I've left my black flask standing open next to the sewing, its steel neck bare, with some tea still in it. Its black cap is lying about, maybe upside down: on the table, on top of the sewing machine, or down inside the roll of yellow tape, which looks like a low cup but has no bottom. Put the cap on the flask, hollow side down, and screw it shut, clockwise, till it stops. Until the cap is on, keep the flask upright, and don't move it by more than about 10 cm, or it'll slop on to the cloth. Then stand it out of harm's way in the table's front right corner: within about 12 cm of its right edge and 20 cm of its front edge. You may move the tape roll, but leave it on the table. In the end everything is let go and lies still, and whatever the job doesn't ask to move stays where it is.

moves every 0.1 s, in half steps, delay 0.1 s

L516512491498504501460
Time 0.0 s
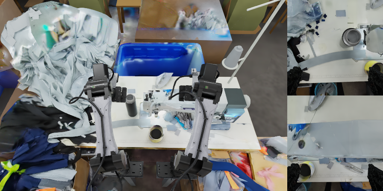C558 R557671356503587550600500494094 L465674358504590544600499493085

L532524480496508505460
L549536468495514507463
L557530459500516509483
L546520463505512509491
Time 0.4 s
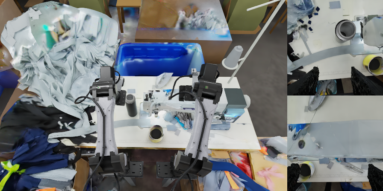C558 R557671356503587550600500494094 L473681354506592538599500484039

L545520466505512509500
L547528469503514510500
L554536465499518510500
L533520477502508508500
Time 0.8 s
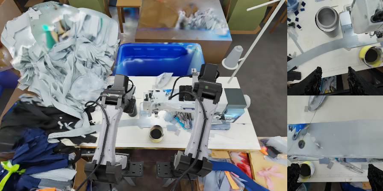C558 R557671356503587550600500494094 L483688347507594535596504471039

L531518478504508507500
L536522475504512507500
L548534464502518508500
L532522475504512507500
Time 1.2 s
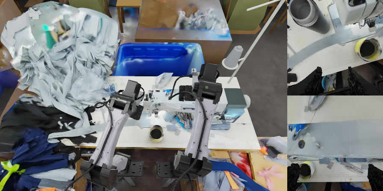C558 R557671356503587550600500494094 L491693342507595531591506460039

L531522478506510506500
L536524478506512506500
L550536467504520507500
L532522480505512504500
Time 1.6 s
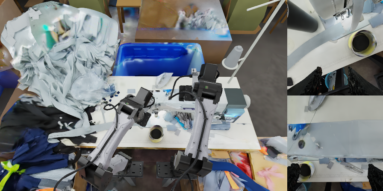C558 R557671356503587550600500494094 L500701336507596528584509447039

L532524484505510504500
L537528484504510503500
L553542475500516504500
L535530485502510503500
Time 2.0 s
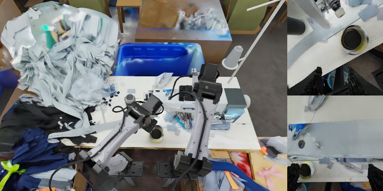C558 R557671356503587550600500494094 L506705332509596526579509440039

L537536493499506503500
L542544493497506504500
L553556489493510504500
L554558490490508503500
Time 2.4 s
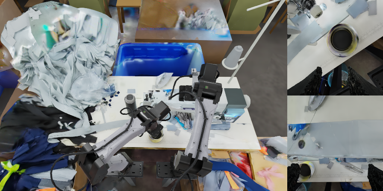C558 R557671356503587550600500494094 L514714329508597522574509433039

L547550499491504500500
L543542499492502498500
L537536497491502496500
L529526495491502496500
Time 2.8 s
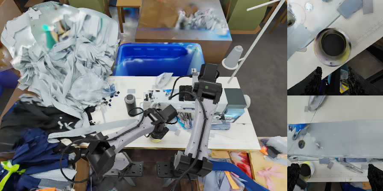C558 R557671356503587550600500494094 L519721330507598519572508431039

L524524494489500497500
L519522494489500497500
L517520493489500497500
L514520492490500499500
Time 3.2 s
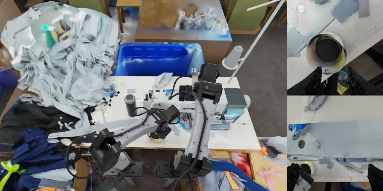C558 R557671356503587550600500494094 L522723331508598516572505431039

L514520492490500499500
L511520491488500500500
L509518492488500500500
L507514492490500499500
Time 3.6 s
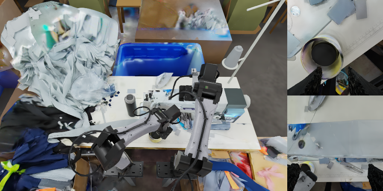C558 R557671356503587550600500494094 L524726331508599513572503431039

L504508491493500499500
L502504492493500499500
L500504491494500501500
L500506491494500501500
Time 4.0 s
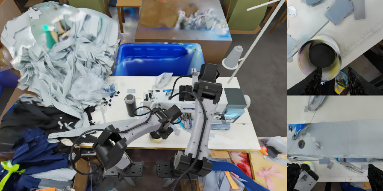C558 R557671356503587550600500494094 L524726331509599513572502430039

L500504491
L500504491
L499502494
L497502495
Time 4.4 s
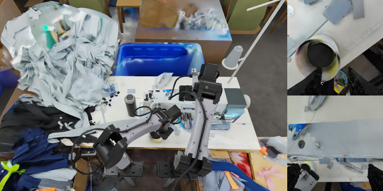C558 R557671356503587550600500494094 L525727330509599511572501430039

L498500497
hold
hold
L500514496
L500530491
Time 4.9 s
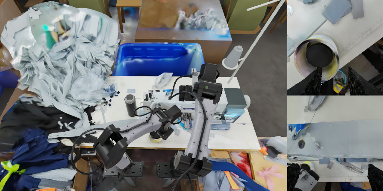C558 R557671356503587550600500494094 L524727330509599510572501431039

L500542491
L503544494
L512536500
L514528504506500494500
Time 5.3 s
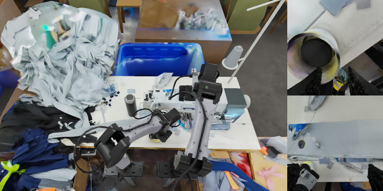C558 R557671356503587550600500494094 L523734327507599508572501431039

L513520507506500494500
L510518506504500495500
L510518506
L507520505
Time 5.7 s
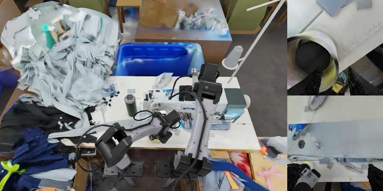C558 R557671356503587550600500494094 L524736328508599509573501431039

L507522505
L507516505
L507510505
L506504503
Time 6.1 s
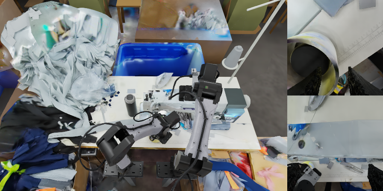C558 R557671356503587550600500494094 L524739328508599509573500431039

L505502504
L504504503
hold
hold
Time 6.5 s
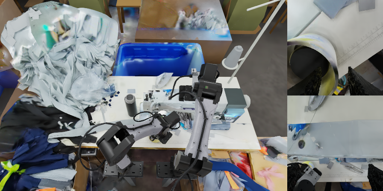C558 R557671356503587550600500494094 L524739328509599509573500431039

L501500502502500499462
L500498500503500501462
L498498501503500501485
L498498501501500502492
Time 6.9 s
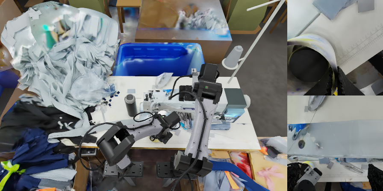C558 R557671356503587550600500494094 L525739328509599510572500431009

L498498501500500500492
L498498501500500500492
L500498500
L498498501
L498498501
L500498500
L497494499502500499492
L497488499504500495492
L496478497507500492492
L496468497509500488492
L497458499512500484492
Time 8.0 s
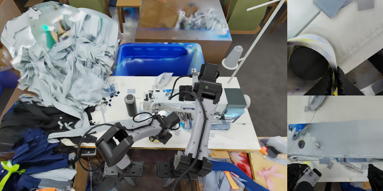C558 R557671356503587550600500494094 L524737327512599512572500431009

L497454499513500482492
L494456497513500482492
L493456495513500482492
L491456491513502482492
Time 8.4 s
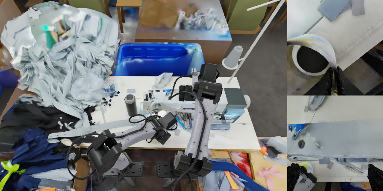C558 R557671356503587550600500494094 L523732327520596518572498431009

L489456488514502481492
L485456485514502481492
L481458483513502482492
L476464486508500489492
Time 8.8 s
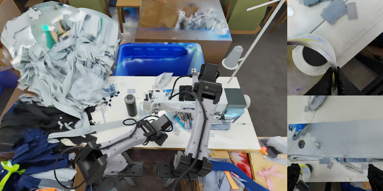C558 R557671356503587550600500494094 L521725325530592526572495431009

L470472487501498497492
L456482490490494510492
L444488495481490520492
L433482499477484524492
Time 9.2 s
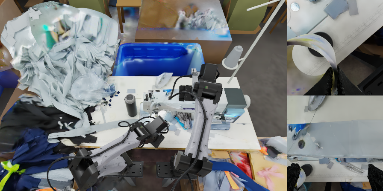C558 R557671356503587550600500494094 L514724323525594523575496434009

L428478499473482526492
L417484496472480525492
L409488493473478522492
L424488492478484517492
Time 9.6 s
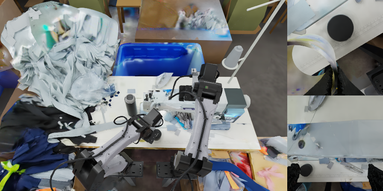C558 R557671356503587550600500494094 L500723325509599513586499448009

R492510493500496500500 L427490493484484512492
R484522488500492500500 L426492498490482506492
R481526486500490500500 L427494500495482503492
R467526482504482500500 L422500500501480502492
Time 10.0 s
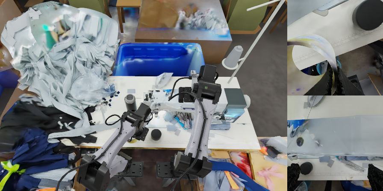C558 R556676354501589545600501495094 L489723326503600509592501461009

R456530479509476500500 L421508498504480500492
R453532478510474501500 L426512498504482500492
R451536477511472503500 L430508507504482500492
R448540481514470504500 L436506517507484501492
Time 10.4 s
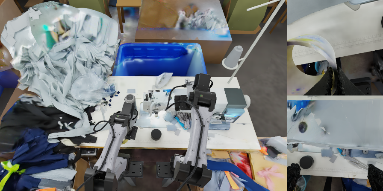C558 R551683349497589545600501504094 L476725326500599510597502477009

R443548479514468504500 L435504523509482500492
R441550480514466504500 L438506528508484498492
R442548482515466503500 L438504532508486498492
R443550484516466505500 L440504536507486496492
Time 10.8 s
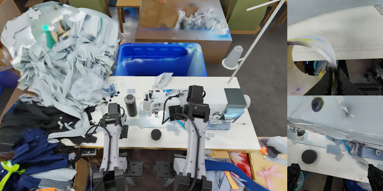C558 R543694343490589545598503517094 L464726328498599512600503494009

R457530492515474503500 L460500531508494498492
R458530494516476505500 L468498534511498499492
R456536495518474504500 L472496536513500499492
R447556484517470506500 L466500537513494499492
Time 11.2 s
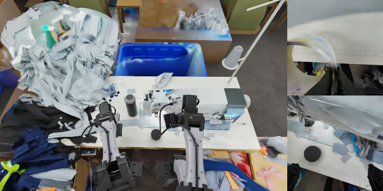C558 R536705339483587546595503530094 L458728330498599511600502501009

R458536491515476506500 L473498533513496499492
R459534496517476506500 L481502531514500501492
R456538499519474505500 L488506527516504500492
R450558489519470505500 L490516524516504500492
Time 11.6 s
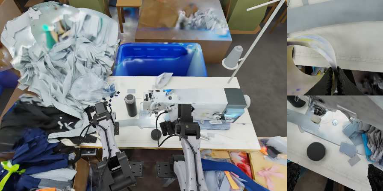C558 R531715335477586546592503540094 L455730332497599515600503504009

R460536495517476506500 L492512518513502499492
R462534501520476507500 L495508519514504501492
R459536505521476509500 L494504522515504503492
R455548498518474508500 L496506521515504503492
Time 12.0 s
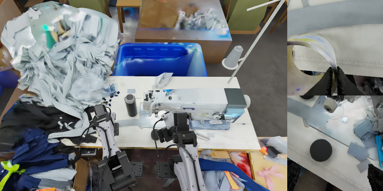C558 R527722333472583548588502547094 L454732333497599517600503504009

R464526502516480507500 L495500519515504503492
R468512509517482506500 L495496519513504502492
R469510510520484507500 L496494518513504502492
R470518503516484507500 L497496515510502501492
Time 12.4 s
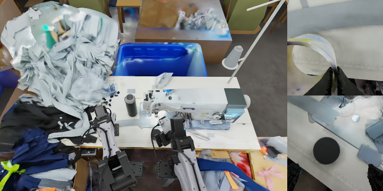C558 R523730331467581549584501554094 L454734333496598519600503504009

R474512503513486507500 L498498513510502501492
R480498509511490508500 L500500512506502499492
R483488510510492506500 L500506509501502497492
R484488509510492506500 L499502510
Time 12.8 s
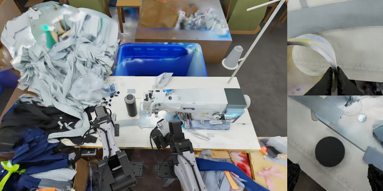C558 R522732331466580550583501556094 L454735333496598518600503504009

R485490506507494505500 L500508509500502496492
R487490505507494505500 L499510507498502497492
R487490505507494505500 L501510506498502497492
R490492503505494504500 L501512506497502495492
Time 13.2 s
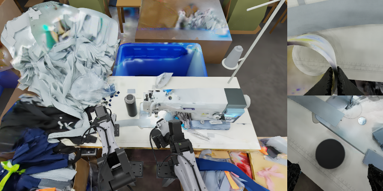C558 R522731332464578551582500557094 L454736333497599515600502504009

R492496502504496503500 L501512506497502495492
R496498500 L501508506
L499504507
L500500509
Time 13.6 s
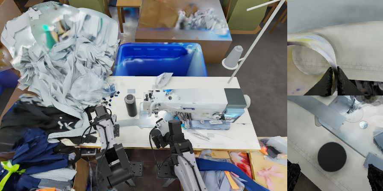C558 R521731332462577552581500559094 L454738332499599512600501504009

L500500509
L500500509
L499500507
L499500507
L500500504
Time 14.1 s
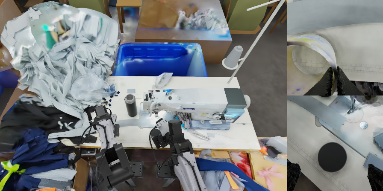C558 R520731332462577552581500559094 L454738333499599513600500504009

hold
hold
hold
hold
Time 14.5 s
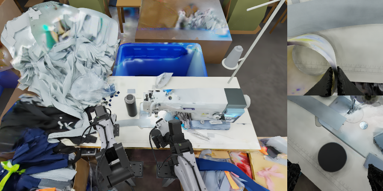C558 R520730332462577552581500559094 L454738333500599514600500503009

hold
R497510502 L500498500500500500525
R496520505 L500498500500500500525
R491532509 L500498500500500500519
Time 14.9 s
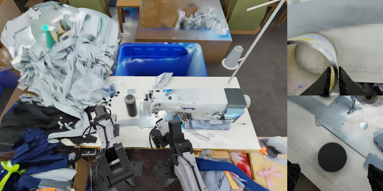C558 R520732332461577551580500560094 L454738333500599514600500503032

R490540515
R490540519 L500494500504500503500
R492538523502506499500 L498490501506500503500
R495530528504508500500 L498480501513500507500
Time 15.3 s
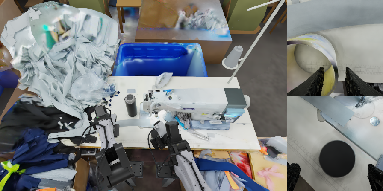C558 R518739332461578548579502562094 L454738333500599514600500503032

R495526528505508502500 L498472501519500510500
R498516524507508501500 L500476500517500509500
R497510523507508501500 L502480495516500507500
R498508522506508499500 L502486495512500505500
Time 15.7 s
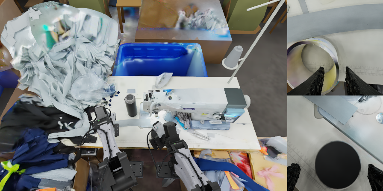C558 R517744333460577549579501561094 L454734335495597524600504503032

R499512519504508500500 L503486494513500507500
R502514515502508499500 L503484496512500505500
R501512513502508499500 L503486496512500505500
R501510513502506499500 L503486496512500505500
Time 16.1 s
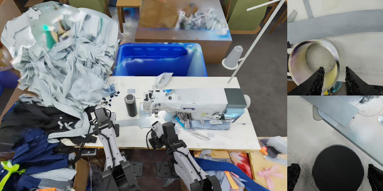C558 R515746335460577550579501561094 L454730335492595531600507504032

R502510512502506499500 L503488494512500505500
R504506511502506499500 L503494494508500502500
R505502509502506499500 L503498494
R505500509502508499500 L504504495
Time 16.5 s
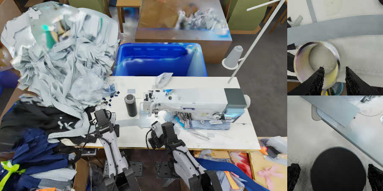C558 R515747335460577550579501561094 L454729335490593535600509504032

R506502506501508497500 L504504495
R507504505499508498500 L504504495
R506504503 L504504495
R505504502499504498460 L503502496
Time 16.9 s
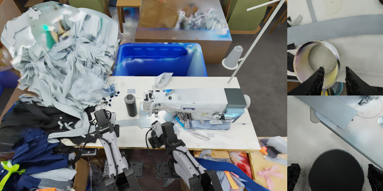C558 R515747336461576551580501560094 L454729334491593535600508504032

R503502501499502498460
R501500502500502500463
R500500500500500500479
R500500500500500500480
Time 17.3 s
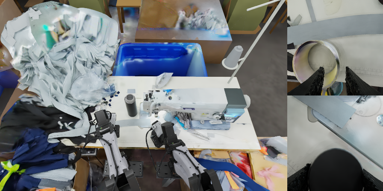C558 R516747336462577551581501559059 L454729334491593536600508504032

R500500500500500500480
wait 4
R500494500 L498496501499492498540
R500488500 L496490505500484496540
R500476500 L490482510501472493533
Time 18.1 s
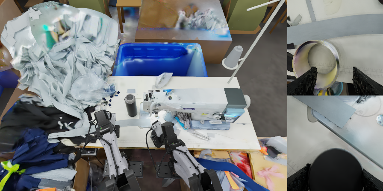C558 R516747336462577551581501559059 L454729334491593535600508505071

R501466497 L484472516501460490513
R499448498499498498490 L477460524503450489507
R497430502 L472456527502444487500
R495428498508494493490 L471458526500440488500
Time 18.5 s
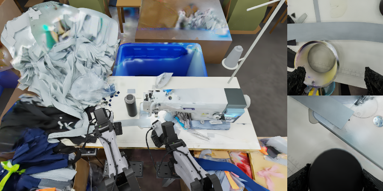C558 R516742337462576553581500558059 L453725336491593535597501523084

R494434490509492488490 L469458522500438488500
R493444479515490482490 L468460520499436489500
R494448478518494479490 L465458520499436489500
R496448477514502481490 L465460520499434489500
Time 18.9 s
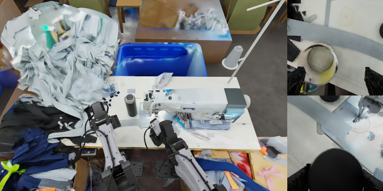C558 R513733335463573557576490564059 L450720340490594533588493547084

R500444479508512486490 L464462518499434489500
R502440487497526495490 L463462516499434489500
R503442489487536505490 L463462516497434490500
R500448496477544513490 L463462516497434490500
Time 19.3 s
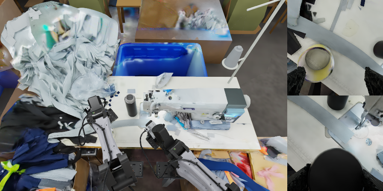C558 R509725332467574559579487560059 L447714344489595530568486572084

R496456497471546518490 L465462515497434490500
R490460503469546522490 L464464513497434490500
R482456508468544525490 L464464513495434491500
R470448517472544527490 L464466513495434491500
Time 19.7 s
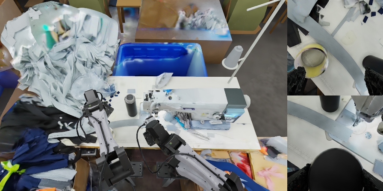C558 R507720333473579554591502542059 L444709347489596527545481587084

R460442522473544529490 L466466512495434491500
R454438528478544526490 L466468510495436491500
R448436534480542522490 L467470507493438492500
R460448527486534517490 L471478505493448495500
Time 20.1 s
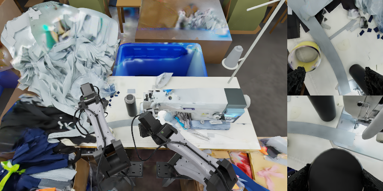C558 R498713339475583551596516521059 L441704351489596525519478596084

R466444533491534509490 L472480504493452495500
R469444538497534502490 L471480502493452495500
R466444542498532497490 L471478505494454497500
R466444546504532491490 L472478507493454495500
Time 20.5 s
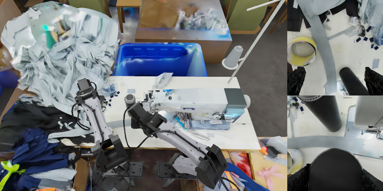C558 R490707346478583552598520509059 L439701352489597523502477597084

R472446548506534483490 L472478507493452495500
R480454543507530480490 L472482504493456495500
R484456541510528476490 L472480504492452493500
R494462535510524474490 L474480503492452493500
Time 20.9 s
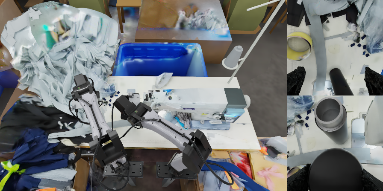C558 R482701354489582557599515497059 L437697354490597521483478596084

R496464530510520474490 L475482505492456493500
R501468522509518472490 L477482504493454492500
R507472517509516472490 L479482503492454491500
R510474513509514475490 L480484505493458492500
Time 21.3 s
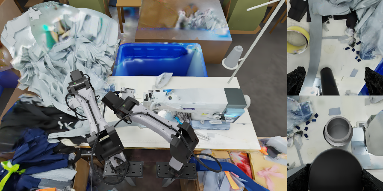C558 R476697359501579562599506490059 L433693357490598519462478590084

R519482505506510478490 L484488504492460491500
R525484500504508482490 L488492502492464491500
R526486497501504486490 L486492503492466491500
R520486498500504488490 L489494501493470492500
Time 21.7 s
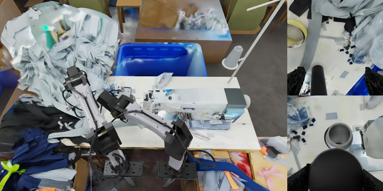C558 R477697360506578563599503487059 L432691358490598518449480584084

R517486497501502490490 L489494501493470492500
R517486497501502490490 L490494503493470492500
R517490497501502490490 L490498503492476493500
R512494498500502491490 L493502499493482495500
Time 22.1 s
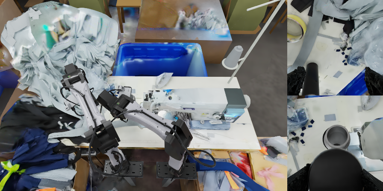C558 R478695360509577563599500486059 L430688359491598517440481577084

R508500498 L495508496491488496500
R503502498 L495506496492490498500
R501504497 L495506498492492498500
L495506498492494498500
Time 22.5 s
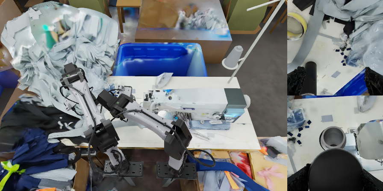C558 R479695360510577563599498486059 L430688359492598516437483576084

L495506498495494498500
L498504497
L498500497
hold
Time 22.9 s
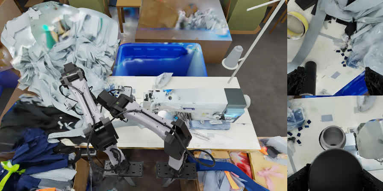C558 R479695360511577563599498486059 L430689359493599514435485575084

hold
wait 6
R503502517
R502504533501500502490
R504508557502500503490
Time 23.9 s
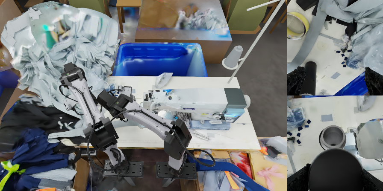C558 R479696360511577563599497486059 L430689359492599513435485575084

R504506576504498507490
R498500565505496509490
R489498561506494510490
R484494557505492513490
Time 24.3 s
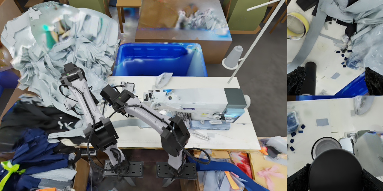C558 R482698369514577563598496483059 L430689359492599513435485575084

R482494554505494513490
R486492545505494513490
R485490534504494511490
R483488523504494511490
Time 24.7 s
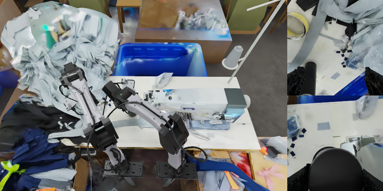C558 R482699373512576563599497485059 L430689359492599513435485575084

R485490522503496510490
R487494521503496510490
R487498521502496508490
R487504518501496506490
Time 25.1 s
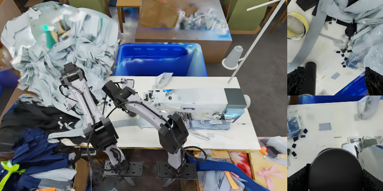C558 R481699374512577563599497485059 L430689359492599513435485575084

R487510518500498504490
R487508518501498506490
R487510518498498505490
R491514517
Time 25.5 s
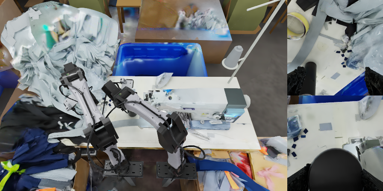C558 R480700375512576563599497485059 L430689359492599513435485575084

R492516514
R495520512496498500490
R497524511493498499490
R499524510493498499490
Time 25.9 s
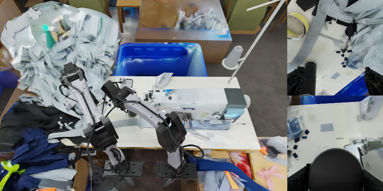C558 R479701376512576564599497485059 L430689359492599513435485575084

R498522505494496501490
R499518503494496501490
R498512501495496503490
R498512501495496503490
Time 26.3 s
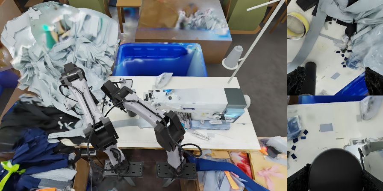C558 R479702376513576563599496485059 L430689359492599513435485575084

R498512501495496503490
R501510502
R501510502
R498506501
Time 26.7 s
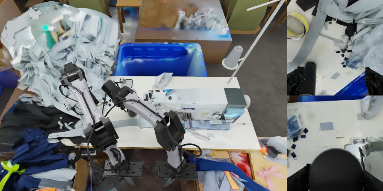C558 R479703376512578562599496486059 L430689359492599513435485575084

hold
hold
hold
hold
R498498501501500502536
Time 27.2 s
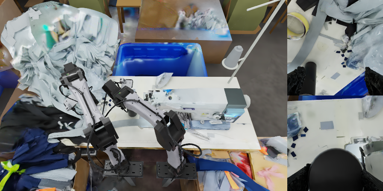C558 R479704376511578561599497487063 L430689359492599513435485575084

R498498501500500500536
R500498500500500500526
hold
hold
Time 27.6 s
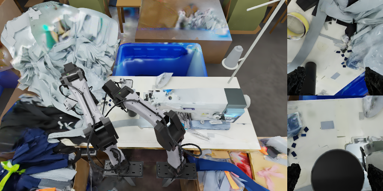C558 R479704376510578561599497487094 L430689359492599513435485575084

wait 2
R500496500
R499494498
R499482489502500499500
R499470482504500500500
R501460472511500499500
R500448463520500498500 L499502498500502500500
R505450460531498499500 L496500493505506502500
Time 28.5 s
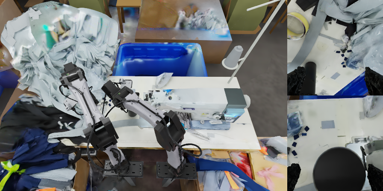C558 R477702374510577563599497489094 L430689359492599513435485575084

R513458465541498500500 L493500488509508504500
R513476482551498501500 L493500479518514508500
R504484495559496504500 L496492472529518511500
R495490503560494505500 L508478477541524516500
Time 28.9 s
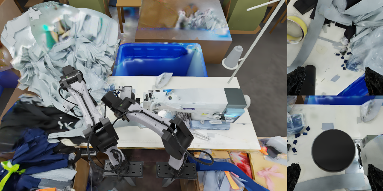C558 R480704367509566574600494493094 L427692356490598516437481576084

R490486506562492509500 L517470490550528520500
R484484509560490512500 L543474515548534517500
R484486509558490513500 L562478534545538511500
R482486508552490515500 L577482551534538504500
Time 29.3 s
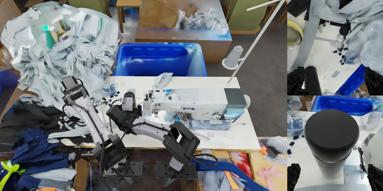C558 R481713366504549587600492499094 L431690352485592535448462576084

R482484508545492516500 L590486558524536498500
R481482506539492517500 L588486554517530493500
R482494505534494515500 L588490547506524490500
R485510502527494512500 L588494542498516488500
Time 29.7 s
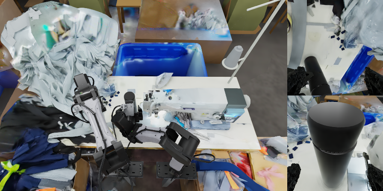C558 R480715366498535594600495504094 L444689360492590543462457582084

R487520498524492510500 L590494546489514485500
R490504499521494509500 L566498527490508487500
R492506498519494510500 L563502518482502489500
R490510499520492512500 L569506512475502491500
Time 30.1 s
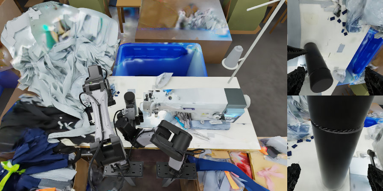C558 R480721366494529596600495508094 L456689368500592540467463587084

R495526496518492511500 L580506520468502493500
R494516494514492508500 L559510508475500496500
R492504498514492513500 L547514494472496499500
R490498499515492515500 L542510486473496501500
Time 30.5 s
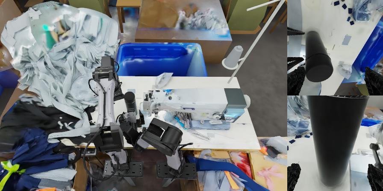C558 R481728365492523597599494510094 L468690375504596528470474592084

R494512497511492512500 L542508493474496503500
R496514497509492509500 L543512492474498503500
R495502498510492510500 L528512484479496503500
R493496499509492511500 L520508482481496504500
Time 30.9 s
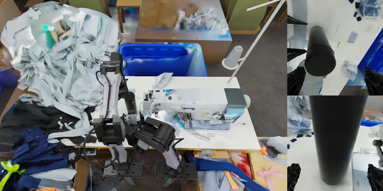C558 R481731364489521597599495512094 L474691377504598521471481594084

R495496498508494509500 L516506480481496504500
R497498499508494509500 L518506483484498504500
R500504500507494508500 L518508483483498503500
R502506499506494506500 L517510481481498504500
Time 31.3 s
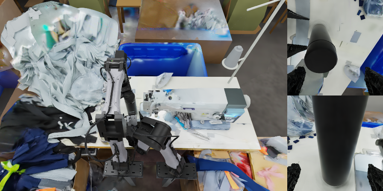C558 R481733364487519597599496514094 L477691378503599516471485595084

R503502501504496507500 L516508484484498504500
R500498500504496507500 L514508483484500504500
R498496501504496507500 L507506480486498503500
R500498500503496505500 L502504478489498504500
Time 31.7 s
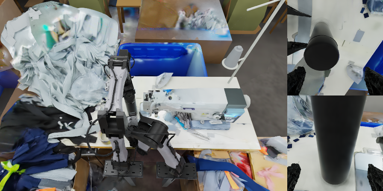C558 R481733364486517597599497515094 L479692379502599513472488595084

L499504478490498503500
L499502478492498502500
L500502479492498502500
L501502481492500502500
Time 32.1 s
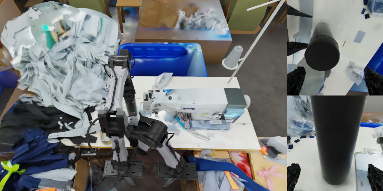C558 R481733364485517597599498515094 L479692378501599512471489595084

L500502484494500501500
L500502488
L499502489
L499500489
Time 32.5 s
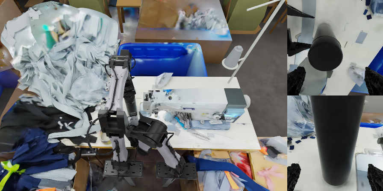C558 R481733364484516597599499516094 L479692377501599511471490595084

L499502489
L499502489
L499502489
L499502489
L500500491
L500500491
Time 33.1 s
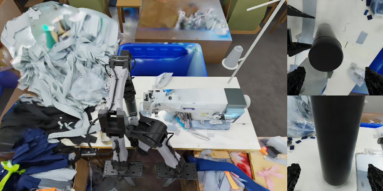C558 R481733364484516597599499516094 L479693377501599511471490595084

L500498491
L500498491
L498498492
L498498492
L500498491
L500498491
L498498492
L498498492
L501498493
L501498493
L498498492
L498498492
L500498491
L501498493
L501498493
L498498492
L498498492
L501500493
L501500493
L501500493
L500500491
L498500492
L498500492
L500500491
L501500493
L501500493
L499500494
L499500494
L501500493
L501500493
L501500493
L499500494
L499500494
L499500494
R501502506500496500489 L501500493
R502506515500492500489 L501502493
R499512528500486500494 L500502491
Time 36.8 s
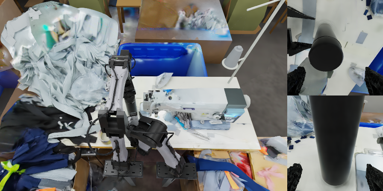C558 R483735366485518597599497516084 L479692377501599511471490595084

R490508535501482502500 L500502491
R480494525504482507500 L500502491
R469482527508484509500 L498502492
R463476528510486513500 L498502492
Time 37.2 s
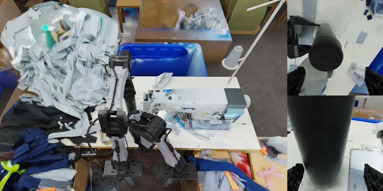C558 R485739369482522596598494519083 L479692377501599511471490595084

R463476532510490513500 L498502492
R469474531510492513500 L500502491
R470472524511492512500 L501502493
R473476522510492510500 L500502491
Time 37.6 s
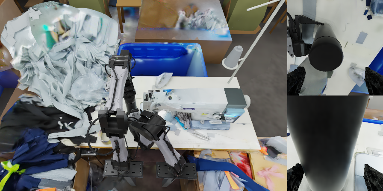C558 R483740373480522596598495521083 L479692377501599511471490595084

R474476524509494511500 L498502492
R473472526510494513500 L500502491
R473472526510494513500 L500502491
R476476518509494511500 L501502493
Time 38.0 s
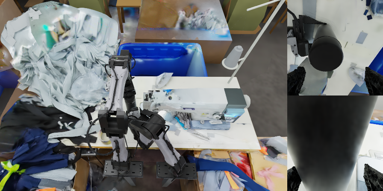C558 R482740375480521596598496521083 L479692377501599511471490595084

R477478513508494509500 L498502492
R478476510508494509500 L500502491
R478474510509494509500 L501502493
R478474510509494509500 L501502493
R480474509508494509500 L498502492
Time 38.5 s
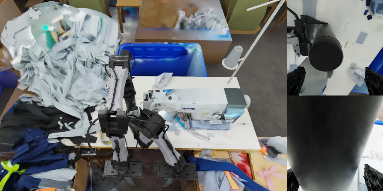C558 R481740376479521596597496522083 L479692377501599511471490595084

R482474508508496509460 L498502492
R490480506507498508460 L501502493
R493484504506498506474 L501502493
R495484503506500506478 L501502493
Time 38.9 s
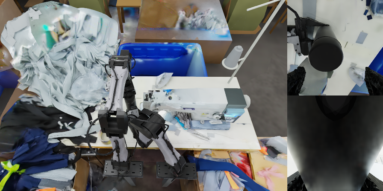C558 R480740376477520595597497524060 L479692377501599511471490595084

R495484503505500504478 L498502492
R496484505505500504478 L498502492
R495486503505500504490 L501502493
R495486503505500504490 L501502493
R497486504505500504490 L500502491
R497486504505500504490 L500502491
R497486502505500504490 L498502492
R499486503505500504490 L499500494
R499486503505502504490 L499500494
R499486503505502504490 L501500493
R499486503505502504490 L499500494
R499486503505502504490 L499500494
R499488503503502505490 L499500494
R499488503503502505490 L501500493
R501488502 L501500493
R501488502 L499500494
R501490502 L499500494
R501490502 L499500494
R501490502 L501500493
R501490502 L501500493
R501490502 L501500493
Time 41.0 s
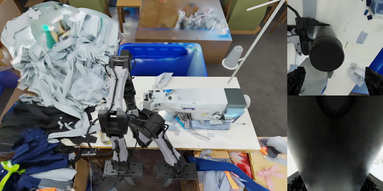C558 R480739377477519595597497524060 L479692377501599511471490595084

R501490502 L499500494
R500490500 L499500494
R498490501 L499500494
R498490501 L501500493
R498490501 L500502491
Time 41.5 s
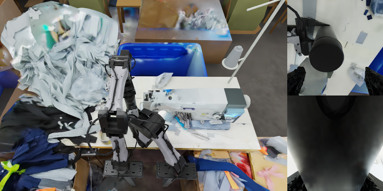C558 R480739377478519596597497523060 L479693377501599510471490595084

R498490501 L500502491
R498490501 L501512490
R498490501 L503522489493502499500
R498490501 L504538486489502501500
R498492501 L506544490489502501500
R498492501 L506538494494502501500
R498492501 L506532503496502500500
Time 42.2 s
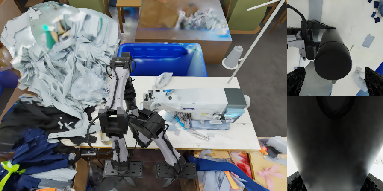C558 R480739377478519596597497523060 L479697374500600503472497596084

R498492501 L506530510
R500492500 L505532513500502500500
R500494500 L506536515498502501500
R500496500 L506530519
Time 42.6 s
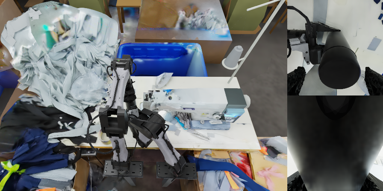C558 R480739377477518596597498523060 L479700372500600499472501596084

L506532522502500499500
L504538523500500500500
L504542523
L504540523
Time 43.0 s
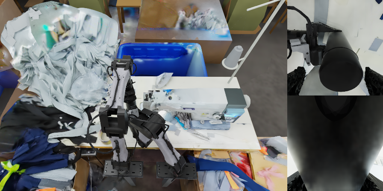C558 R480739377478518596597498523060 L479701372500600498472501596085

L505538525
L506532527
L506530527
L506530527
L506530527
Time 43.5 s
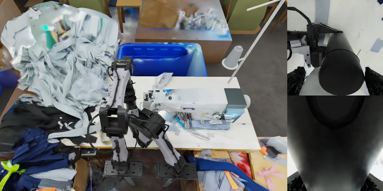C558 R480739377478518596597498523060 L479702371499600497472503596085

L507528528502500499460
L506522531506500499460
R498496501 L508512518503500496472
R497492502 L508508507500502496480
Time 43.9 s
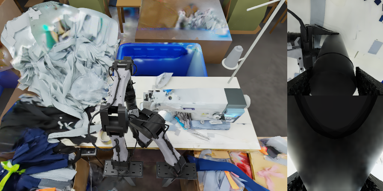C558 R480739377478519596597498523060 L478704374498600499472501596059

R497490502 L508508507500502496480
R496490500 L508508507500502496480
R496490500 L508508507
R496490500505498502490 L508506507
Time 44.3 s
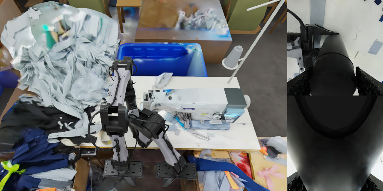C558 R480739377478520596597498523060 L478704374498600498472501596059

R497490502 L508506507
R497488502505498502490 L508506507
R497488502505498502490 L508506507
R496488500505498502490 L508506507
R496488500505498502490 L508506507
R497488502505498502490 L508506507
R497488502505498502490 L508506507
R497488502505498502490 L508504507
R496488500505498502490 L509504509
R496488500505498504490 L509504509
R496488500505498504490 L509504509500518496490
R496488500505498504490 L510502510500534496490
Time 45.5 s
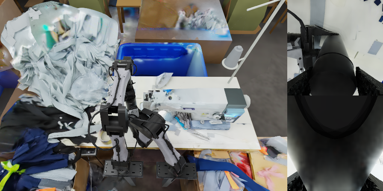C558 R481739377479520596597497523060 L478704374497600498472501596059

R497488502505498504490 L510502510500548496490
R497488502504498507490 L510504510502556495490
R498488501504500507490 L512502509502560495490
R496488500504500507490 L511502508502564495490
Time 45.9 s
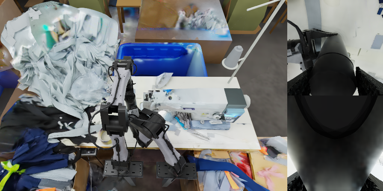C558 R481739377479520596597496523060 L478704375497600499497501600059

R496488500504500507490 L511502508500564496490
R497488499504500507490 L510504506500566496490
R498488501504500507490 L512504505500566496490
R498488501504500507490 L511504503500566496490
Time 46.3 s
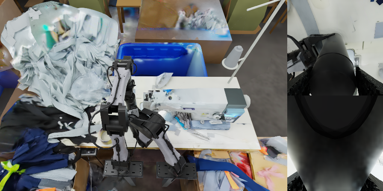C558 R481739377479520596597495523060 L478704375497600500522501598059

R497488499504500507490 L510502501498566497490
R498488501504500507490 L510504501497566495490
R498488501505500509490 L511504499497566495490
R498488501505500509490 L511504499498566497490
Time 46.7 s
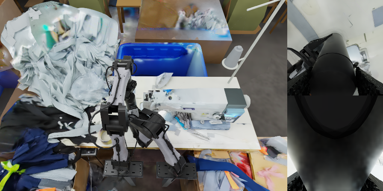C558 R481739377478520596597495523060 L478704376497600500548501588059

R498488501504500507490 L510504497496566497490
R498488501504500507490 L507504496496566497490
R498488501504500507490 L507508496496566497490
R498488501504500507490 L506506494496568497490
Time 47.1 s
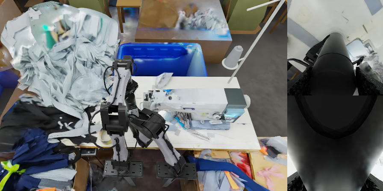C558 R480739377478520595597495524060 L479704376498600501570501572059

R498488501504500507490 L506510494495570498490
R498488501504500507490 L506508494495570498490
R499488503504500507490 L505510493495574498490
R494488501503498510490 L500500500500500500490
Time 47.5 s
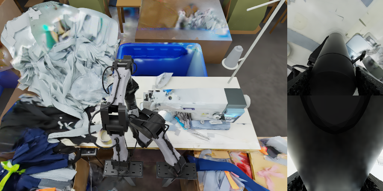C558 R482739377482519596598494520060 L480704377500600502580499560059

R488488500503494510490 L500500500500500500490
R486488499501492511490
R491488500503494510490 L500498500
R493488499505496509490
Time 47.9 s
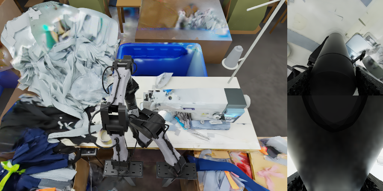C558 R481739377480520596597495522060 L479704377499600502579500561059

R494488501504498507490 L503498501501506497490
R496488500504498507490 L503498501501508497490
R497488502504498507490 L504498503501508497490
R497488502504498507490 L504498503501516497490
R496488500504498507490 L505498502501526497490
R496488500504498507490 L505498502501536497490
R496488500504498507490 L504498503501544497490
R496488500504498507490 L504498503502554499490
R496488500504498507490 L500500500500500500490
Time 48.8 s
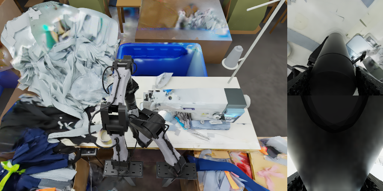C558 R481739377479520596597496523060 L479704377499600501578500562059

R496488500504498507490
R496488500504498507490
R501486502505502504490
R502486503505504504490 L504500503501506497490
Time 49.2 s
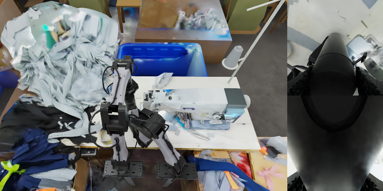C558 R480739376476520595597497525060 L478704377498600501577501564059

R504486503506504503490 L505500502501506497490
R504488503506504503490 L505500502501506497527
R505486504505504504490 L505500502501506497527
R506486503505506502490 L504500503502506499520
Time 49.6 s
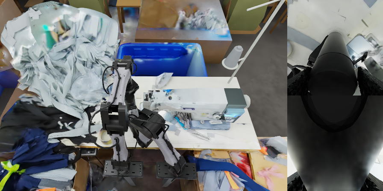C558 R478739376474520594596500527060 L479705375499600497579503561084

R512486505506508499490 L500494516509502500500
R512488505506508499490 L496492518510500501500
R513488507506508499490 L496492518510498501500
R512488505506508499490 L496486518512498500500
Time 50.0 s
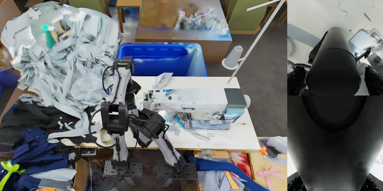C558 R479739376474520595596500526060 L479705374499600497580503560084

R509488504506506499490 L496480518513498499500
R506488503506504499490 L493456516518496499500
R502488503 L486434512525494500500
R499488503 L472412507532488500500
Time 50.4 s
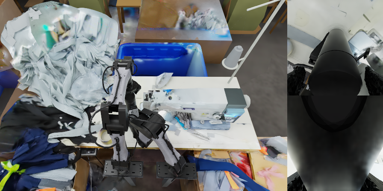C558 R480739377477519595597497524060 L479703376500600500580500560084

R497488502 L456396495534484499500
R497488502 L448392490534480499500
R494486501505500504490 L438396484535476501500
R494482501503500505490 L434408477533474502500
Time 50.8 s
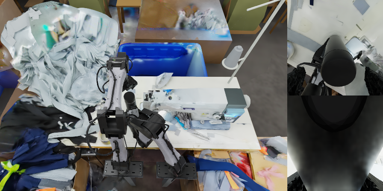C558 R480739377478519596597497524060 L474693376500599512575492565084

R492480502503500505490 L427414472531472503500
R492480502503500505490 L443432479524478502500
R486472503503500505490 L443436479524476502500
R480462505503498505490 L438434480526476501500
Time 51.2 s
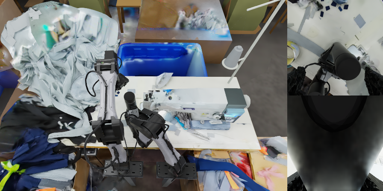C558 R480739377478519596597496523060 L465685373498598521568486572084

R477458504503498505490 L433428478529474502500
R463440507503498505490 L434420477531474503500
R451428507 L444420481534476504500
R443418516 L462434489527484503500
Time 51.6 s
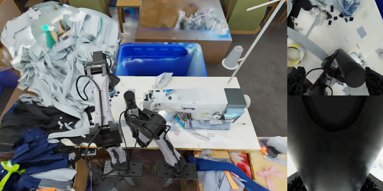C558 R478733377478515596597499522060 L454679370494596528559481579084

R444418522495500496490 L480448493522490502500
R461448520491500491490 L493458499517496502500
R473458526488502486490 L496464497517496502500
R478460531486502483490 L496464497515496503500
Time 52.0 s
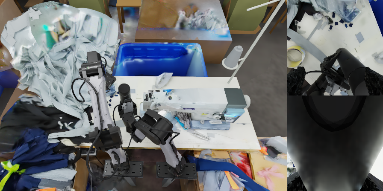C558 R471720382479511597598501521060 L452677369493595530557479580084

R478454538486502483490 L495464496515496503500
R482432546488502486490 L495466498514496501500
R495420553490504487490 L496474500513496502500
R503416558489504485490 L497486502507498501500
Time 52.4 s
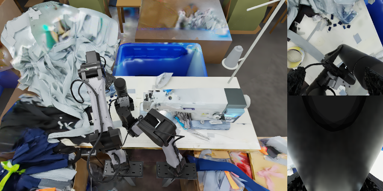C558 R468713388481513597598499519060 L452673368492593535556475579084

R503436542489500488490 L498498505
R502436536489496488490 L498502508
R505432534486494487490 L498502508
R506416543487492489490 L498502508
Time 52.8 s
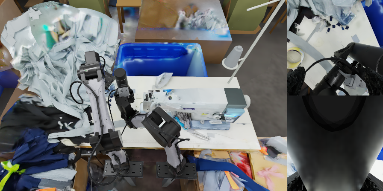C558 R470706396486516598599495515060 L452672368492593536556474579084

R505416534491492491490 L499502507
R512408530493492495490 L498504505
R518408524490490494490 L498504505
R523400528490488494490 L499506503
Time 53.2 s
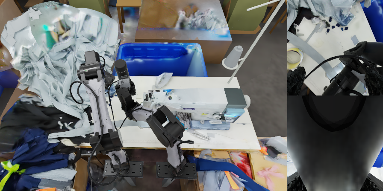C558 R473698403487518597599493515060 L452672368492592537556474579084

R519408522491490496490 L499506503
R526402518494488497490 L499506503
R530400513492486498490 L499506503
R536394514492486498490 L498506501
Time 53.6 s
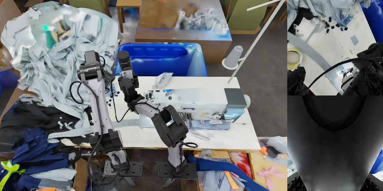C558 R479690410486521597598491516060 L452672368492592537556473579084

R533400509495488498490 L500504500
R539396504496488500490
R540394498496486500490
R547388499494484501490
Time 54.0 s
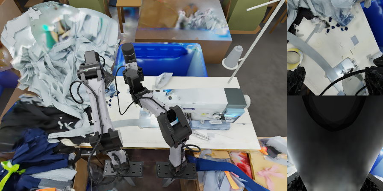C558 R486683415486524596598490517060 L451673369492593537556474579084

R540396494497486502490
R546392488497486504490
R548392480497484504490
R556388480497482504490
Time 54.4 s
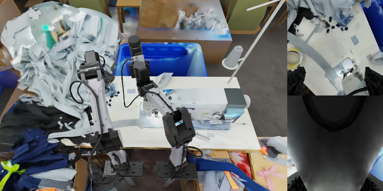C558 R494677418486525596598490517060 L451673369492593537556474579084

R545396477500484504490
R549394473501486506490
R549394465501484506490
R556390464500482504490
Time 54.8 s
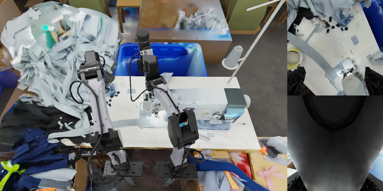C558 R505671420485527595598491518060 L451673369492593537556474579084

R543396462503484505490
R550394458503486505490
R549396452503484505490
R556394448503482505490
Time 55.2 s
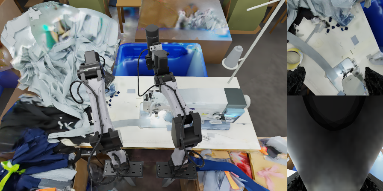C558 R516665421485527595598492518060 L451673369492593537556474579084

R542400449504484507490
R547400444506486506490
R544402439506484506490
R549402436506484506490
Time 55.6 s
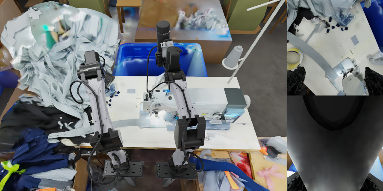C558 R530660420485528595598493517060 L451673369492593537556474579084

R535406439506484506490
R538406437507486505490
R537408431507484505490
R544410427507484505490
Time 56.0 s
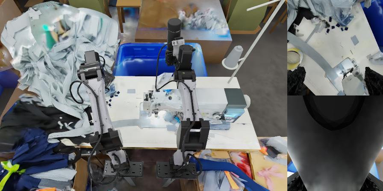C558 R542656417486527595599494516060 L451673369492593537556474579084

R530414431506484503490
R531414428506486503490
R527416425506486503490
R533418420507484505490
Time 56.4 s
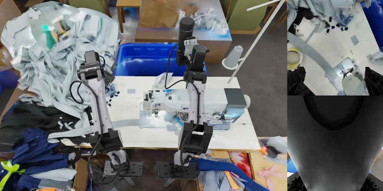C558 R553653414488526596599494514060 L451673369492593537556474579084

R520422425507486505490
R523424423508488502490
R521428422508486502490
R527432416506486503490
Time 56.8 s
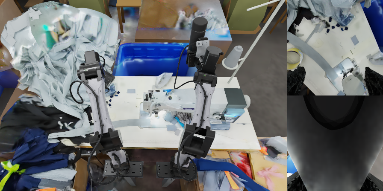C558 R565650409491524597599494511060 L451673369492593537556474579084

R513438424506486503490
R514446423504488503490
R512452422504488503490
R519458419502486503490
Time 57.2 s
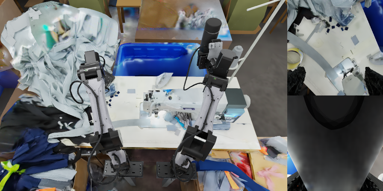C558 R576647404495521598600493507060 L451673368492593537556474579084

R506462425502488503490
R509470426500490504490
R505478426499488507490
R512484422499488507490
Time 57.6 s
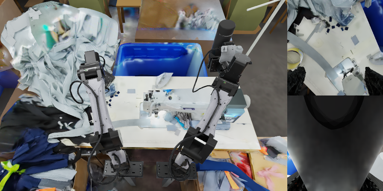C558 R589645396500518598600492502060 L451673368492593537556474579084

R502488430499488507490
R505492431498490505490
R501494433500490504490
R507492427502490503490
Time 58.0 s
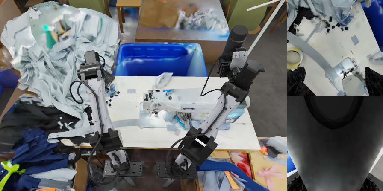C558 R599647390504519598600492497060 L451673368492593537556474579084

R496484436502490503490
R499484436504490503490
R497486437504490503490
R502494435504490503490
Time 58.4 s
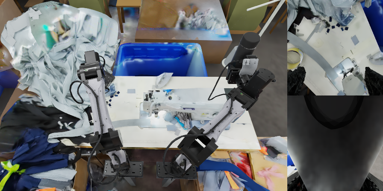C558 R609649382510519598599492491060 L451673368492593537556474579084

R494490444504490503490
R494494444504490503490
R494498444504488503490
R501504440502490503490
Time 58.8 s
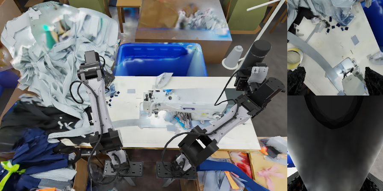C558 R619653373517518597598490485060 L451673368492593537556474579084

R492502449503490505490
R494508453501490506490
R495518455502488508490
R501526449500488509490
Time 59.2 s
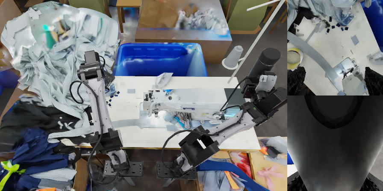C558 R625655366522516596597488480060 L451673368492593537556474579084

R497524458501488511490
R501534461501490513490
R503546464499488514490
R512560459498488517490
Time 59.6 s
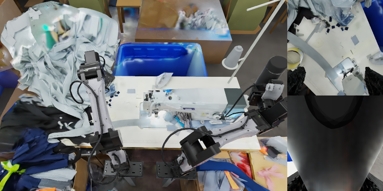C558 R633659357527515595596485475060 L451673368492593537556474579084

R505552468499488519490
R504556466499488519490
R499556469501486518490
R503562464501486518490
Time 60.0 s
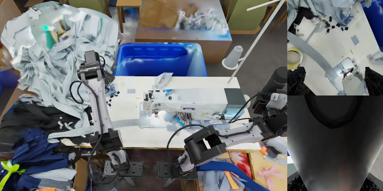C558 R639666351531516594595485472060 L451673368492593537556474579084

R496552472501486518490
R494560473502486520490
R491564475504482519490
R494572473505482520490
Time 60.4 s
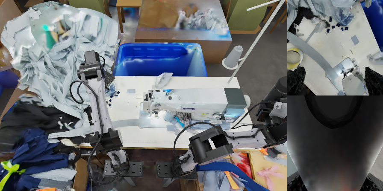C558 R646676344533517593594485469060 L451673368492593537556474579084

R490560478503482521490
R485566481504482523490
R481568486506478522490
R480578484507476521490
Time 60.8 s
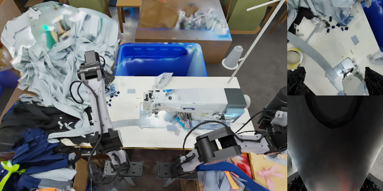C558 R651684340534518592594485468060 L451673368492593537556474579084

R477568488506478524490
R474572490507478526490
R470570496509476525490
R469580497511472524490
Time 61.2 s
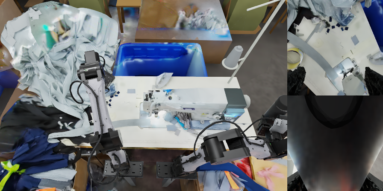C558 R654697336533519592594486469060 L451673368492593537556474579084

R465568499512474525490
R462574501511474528490
R458572503513472527490
R457580506514470524490
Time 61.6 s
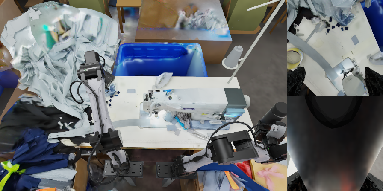C558 R656709335530520593595488472060 L451673368492593537556474579084

R455562505513472527490
R452566504513472527490
R451564507515472526490
R449564508515472526490
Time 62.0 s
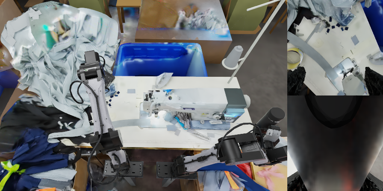C558 R656719335527519594596489475060 L451673368492593537556474579084

R449572508514474529490
R448566506514476529490
R448546506515478526490
R448540506513478527490
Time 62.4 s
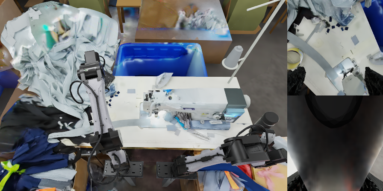C558 R656730335525520595597490476060 L451673368492593537556474579084

R448532506513478527490
R450528505514478529490
R450528505514478529490
R450528505512478530490
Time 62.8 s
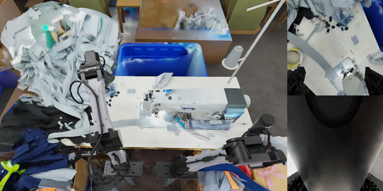C558 R656735336525519595597488477060 L451673368492593537556474579084

R450524505513480532490
R450522505513480532490
R450522505513480532490
R450522505512480534490
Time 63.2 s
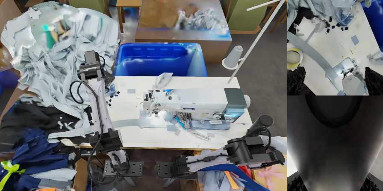C558 R656737336525518595596486477060 L451673368492593537556474579084

R447524504512480534490
R448524506512480534490
R448520506512480534490
R447518504513480536490
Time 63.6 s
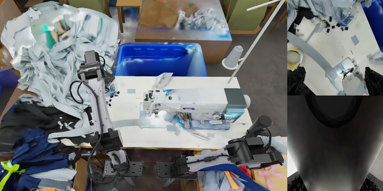C558 R656738336525518595596485477060 L451673368492593537556474579084

R447516504513480536490
R447516504512480537490
R447516504513480539490
R447516504513480539490
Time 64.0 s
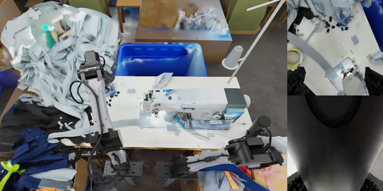C558 R656738336525517595596484478060 L451673368492593537556474579084

R449516503511480540490
R454518503509484536490
R461518504507486533490
R468514504507490528490
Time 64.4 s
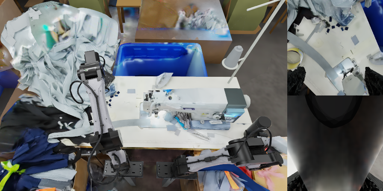C558 R653738336519516597598491482060 L451673368492593537556474579084

R474514503505492525490
R481514504502496520490
R488512502500498516490
R491510500500500512490
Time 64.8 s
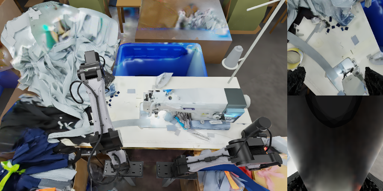C558 R650738336514514598599498486060 L451673368492593537556474579084

R496512500499502510490
R497512499498502508490
R500510500498502508490
R500510500498502508490
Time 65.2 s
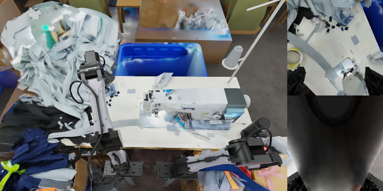C558 R650738336513514598599499487060 L451673368492593537556474579084

R502510499497502506490
R502510499496504505490
R502510499496504505490
R502510499497504504490
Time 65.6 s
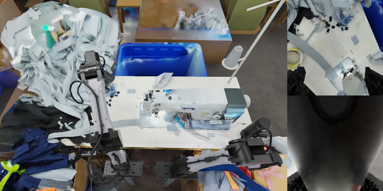C558 R650738336513514598599500487060 L451673368492593537556474579084

R502508499497504504490
R502508499
R502508499
R503508498497504502530
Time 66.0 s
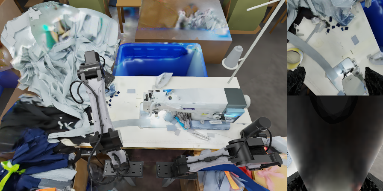C558 R650739336513514598599501487063 L451673368492593537556474579084

R503508498497504502530
R502506499498504501523
R503496501501500493500
R503490501501498490500
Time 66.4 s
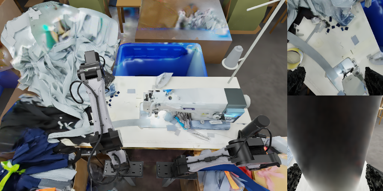C558 R649741336514517597599507484089 L451673368492593537556474579084

R507486501502498487500
R505486502503498489500
R504484495501498490500
R499486487501498493500
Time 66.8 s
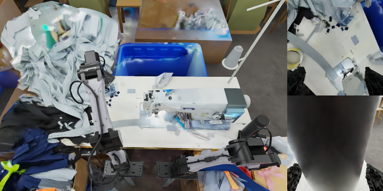C558 R650741336515517597599504484089 L451673368492593537556474579084

R496484477
R496480468
R493472463
R491464464503494498500
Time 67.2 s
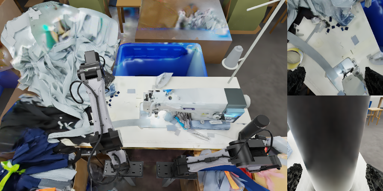C558 R649742332516518597598504483089 L451673368492593537556474579084

R492454465505494497500
R492452465505494497500
R489446465505494497500
R488442463505494497500
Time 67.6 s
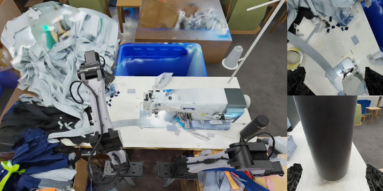C558 R649740326517519597598503483089 L451673368492593537556474579084

R487440461506492499500
R484438463506492499500
R479444471508494502500
R471454477508494507500
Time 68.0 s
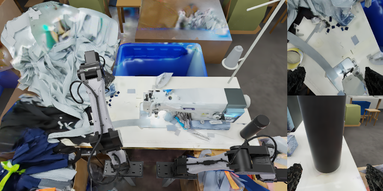C558 R651734319516519597599497484089 L451673368492593537556474579084

R472464491509496509500
R482462496510496506500
R485470502510498506500
R489468501509498504500
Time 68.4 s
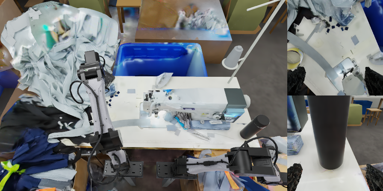C558 R648733318515520597599500485089 L451673368492593537556474579084

R493468499511498503500
R493468499511498503500
R496470500508498502500
R497478499506500503500
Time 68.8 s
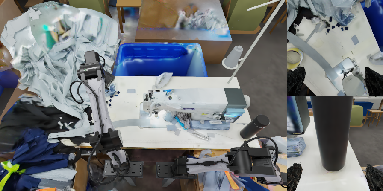C558 R648731318514517598599500486089 L451673368492593537556474579084

R497486499
R499490498
R500496500
hold
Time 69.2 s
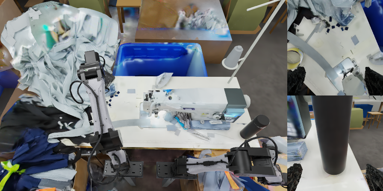C558 R647729318513515598599502486089 L451673368492593537556474579084

hold
hold
hold
hold
hold
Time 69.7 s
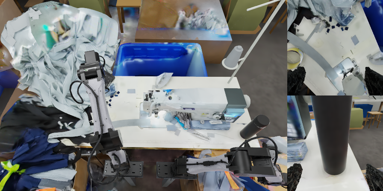C558 R647729318513515598599503486089 L451673368492593537556474579084

hold
hold
hold
hold
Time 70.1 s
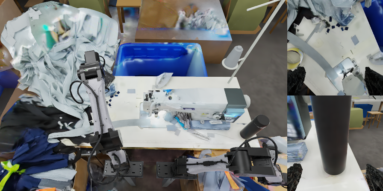C558 R647729318514515598599502486089 L451673368492593537556474579084

hold
hold
hold
hold
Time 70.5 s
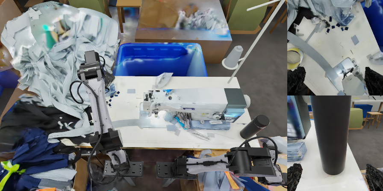C558 R648729318514515598599501486089 L451673368492593537556474579084

done
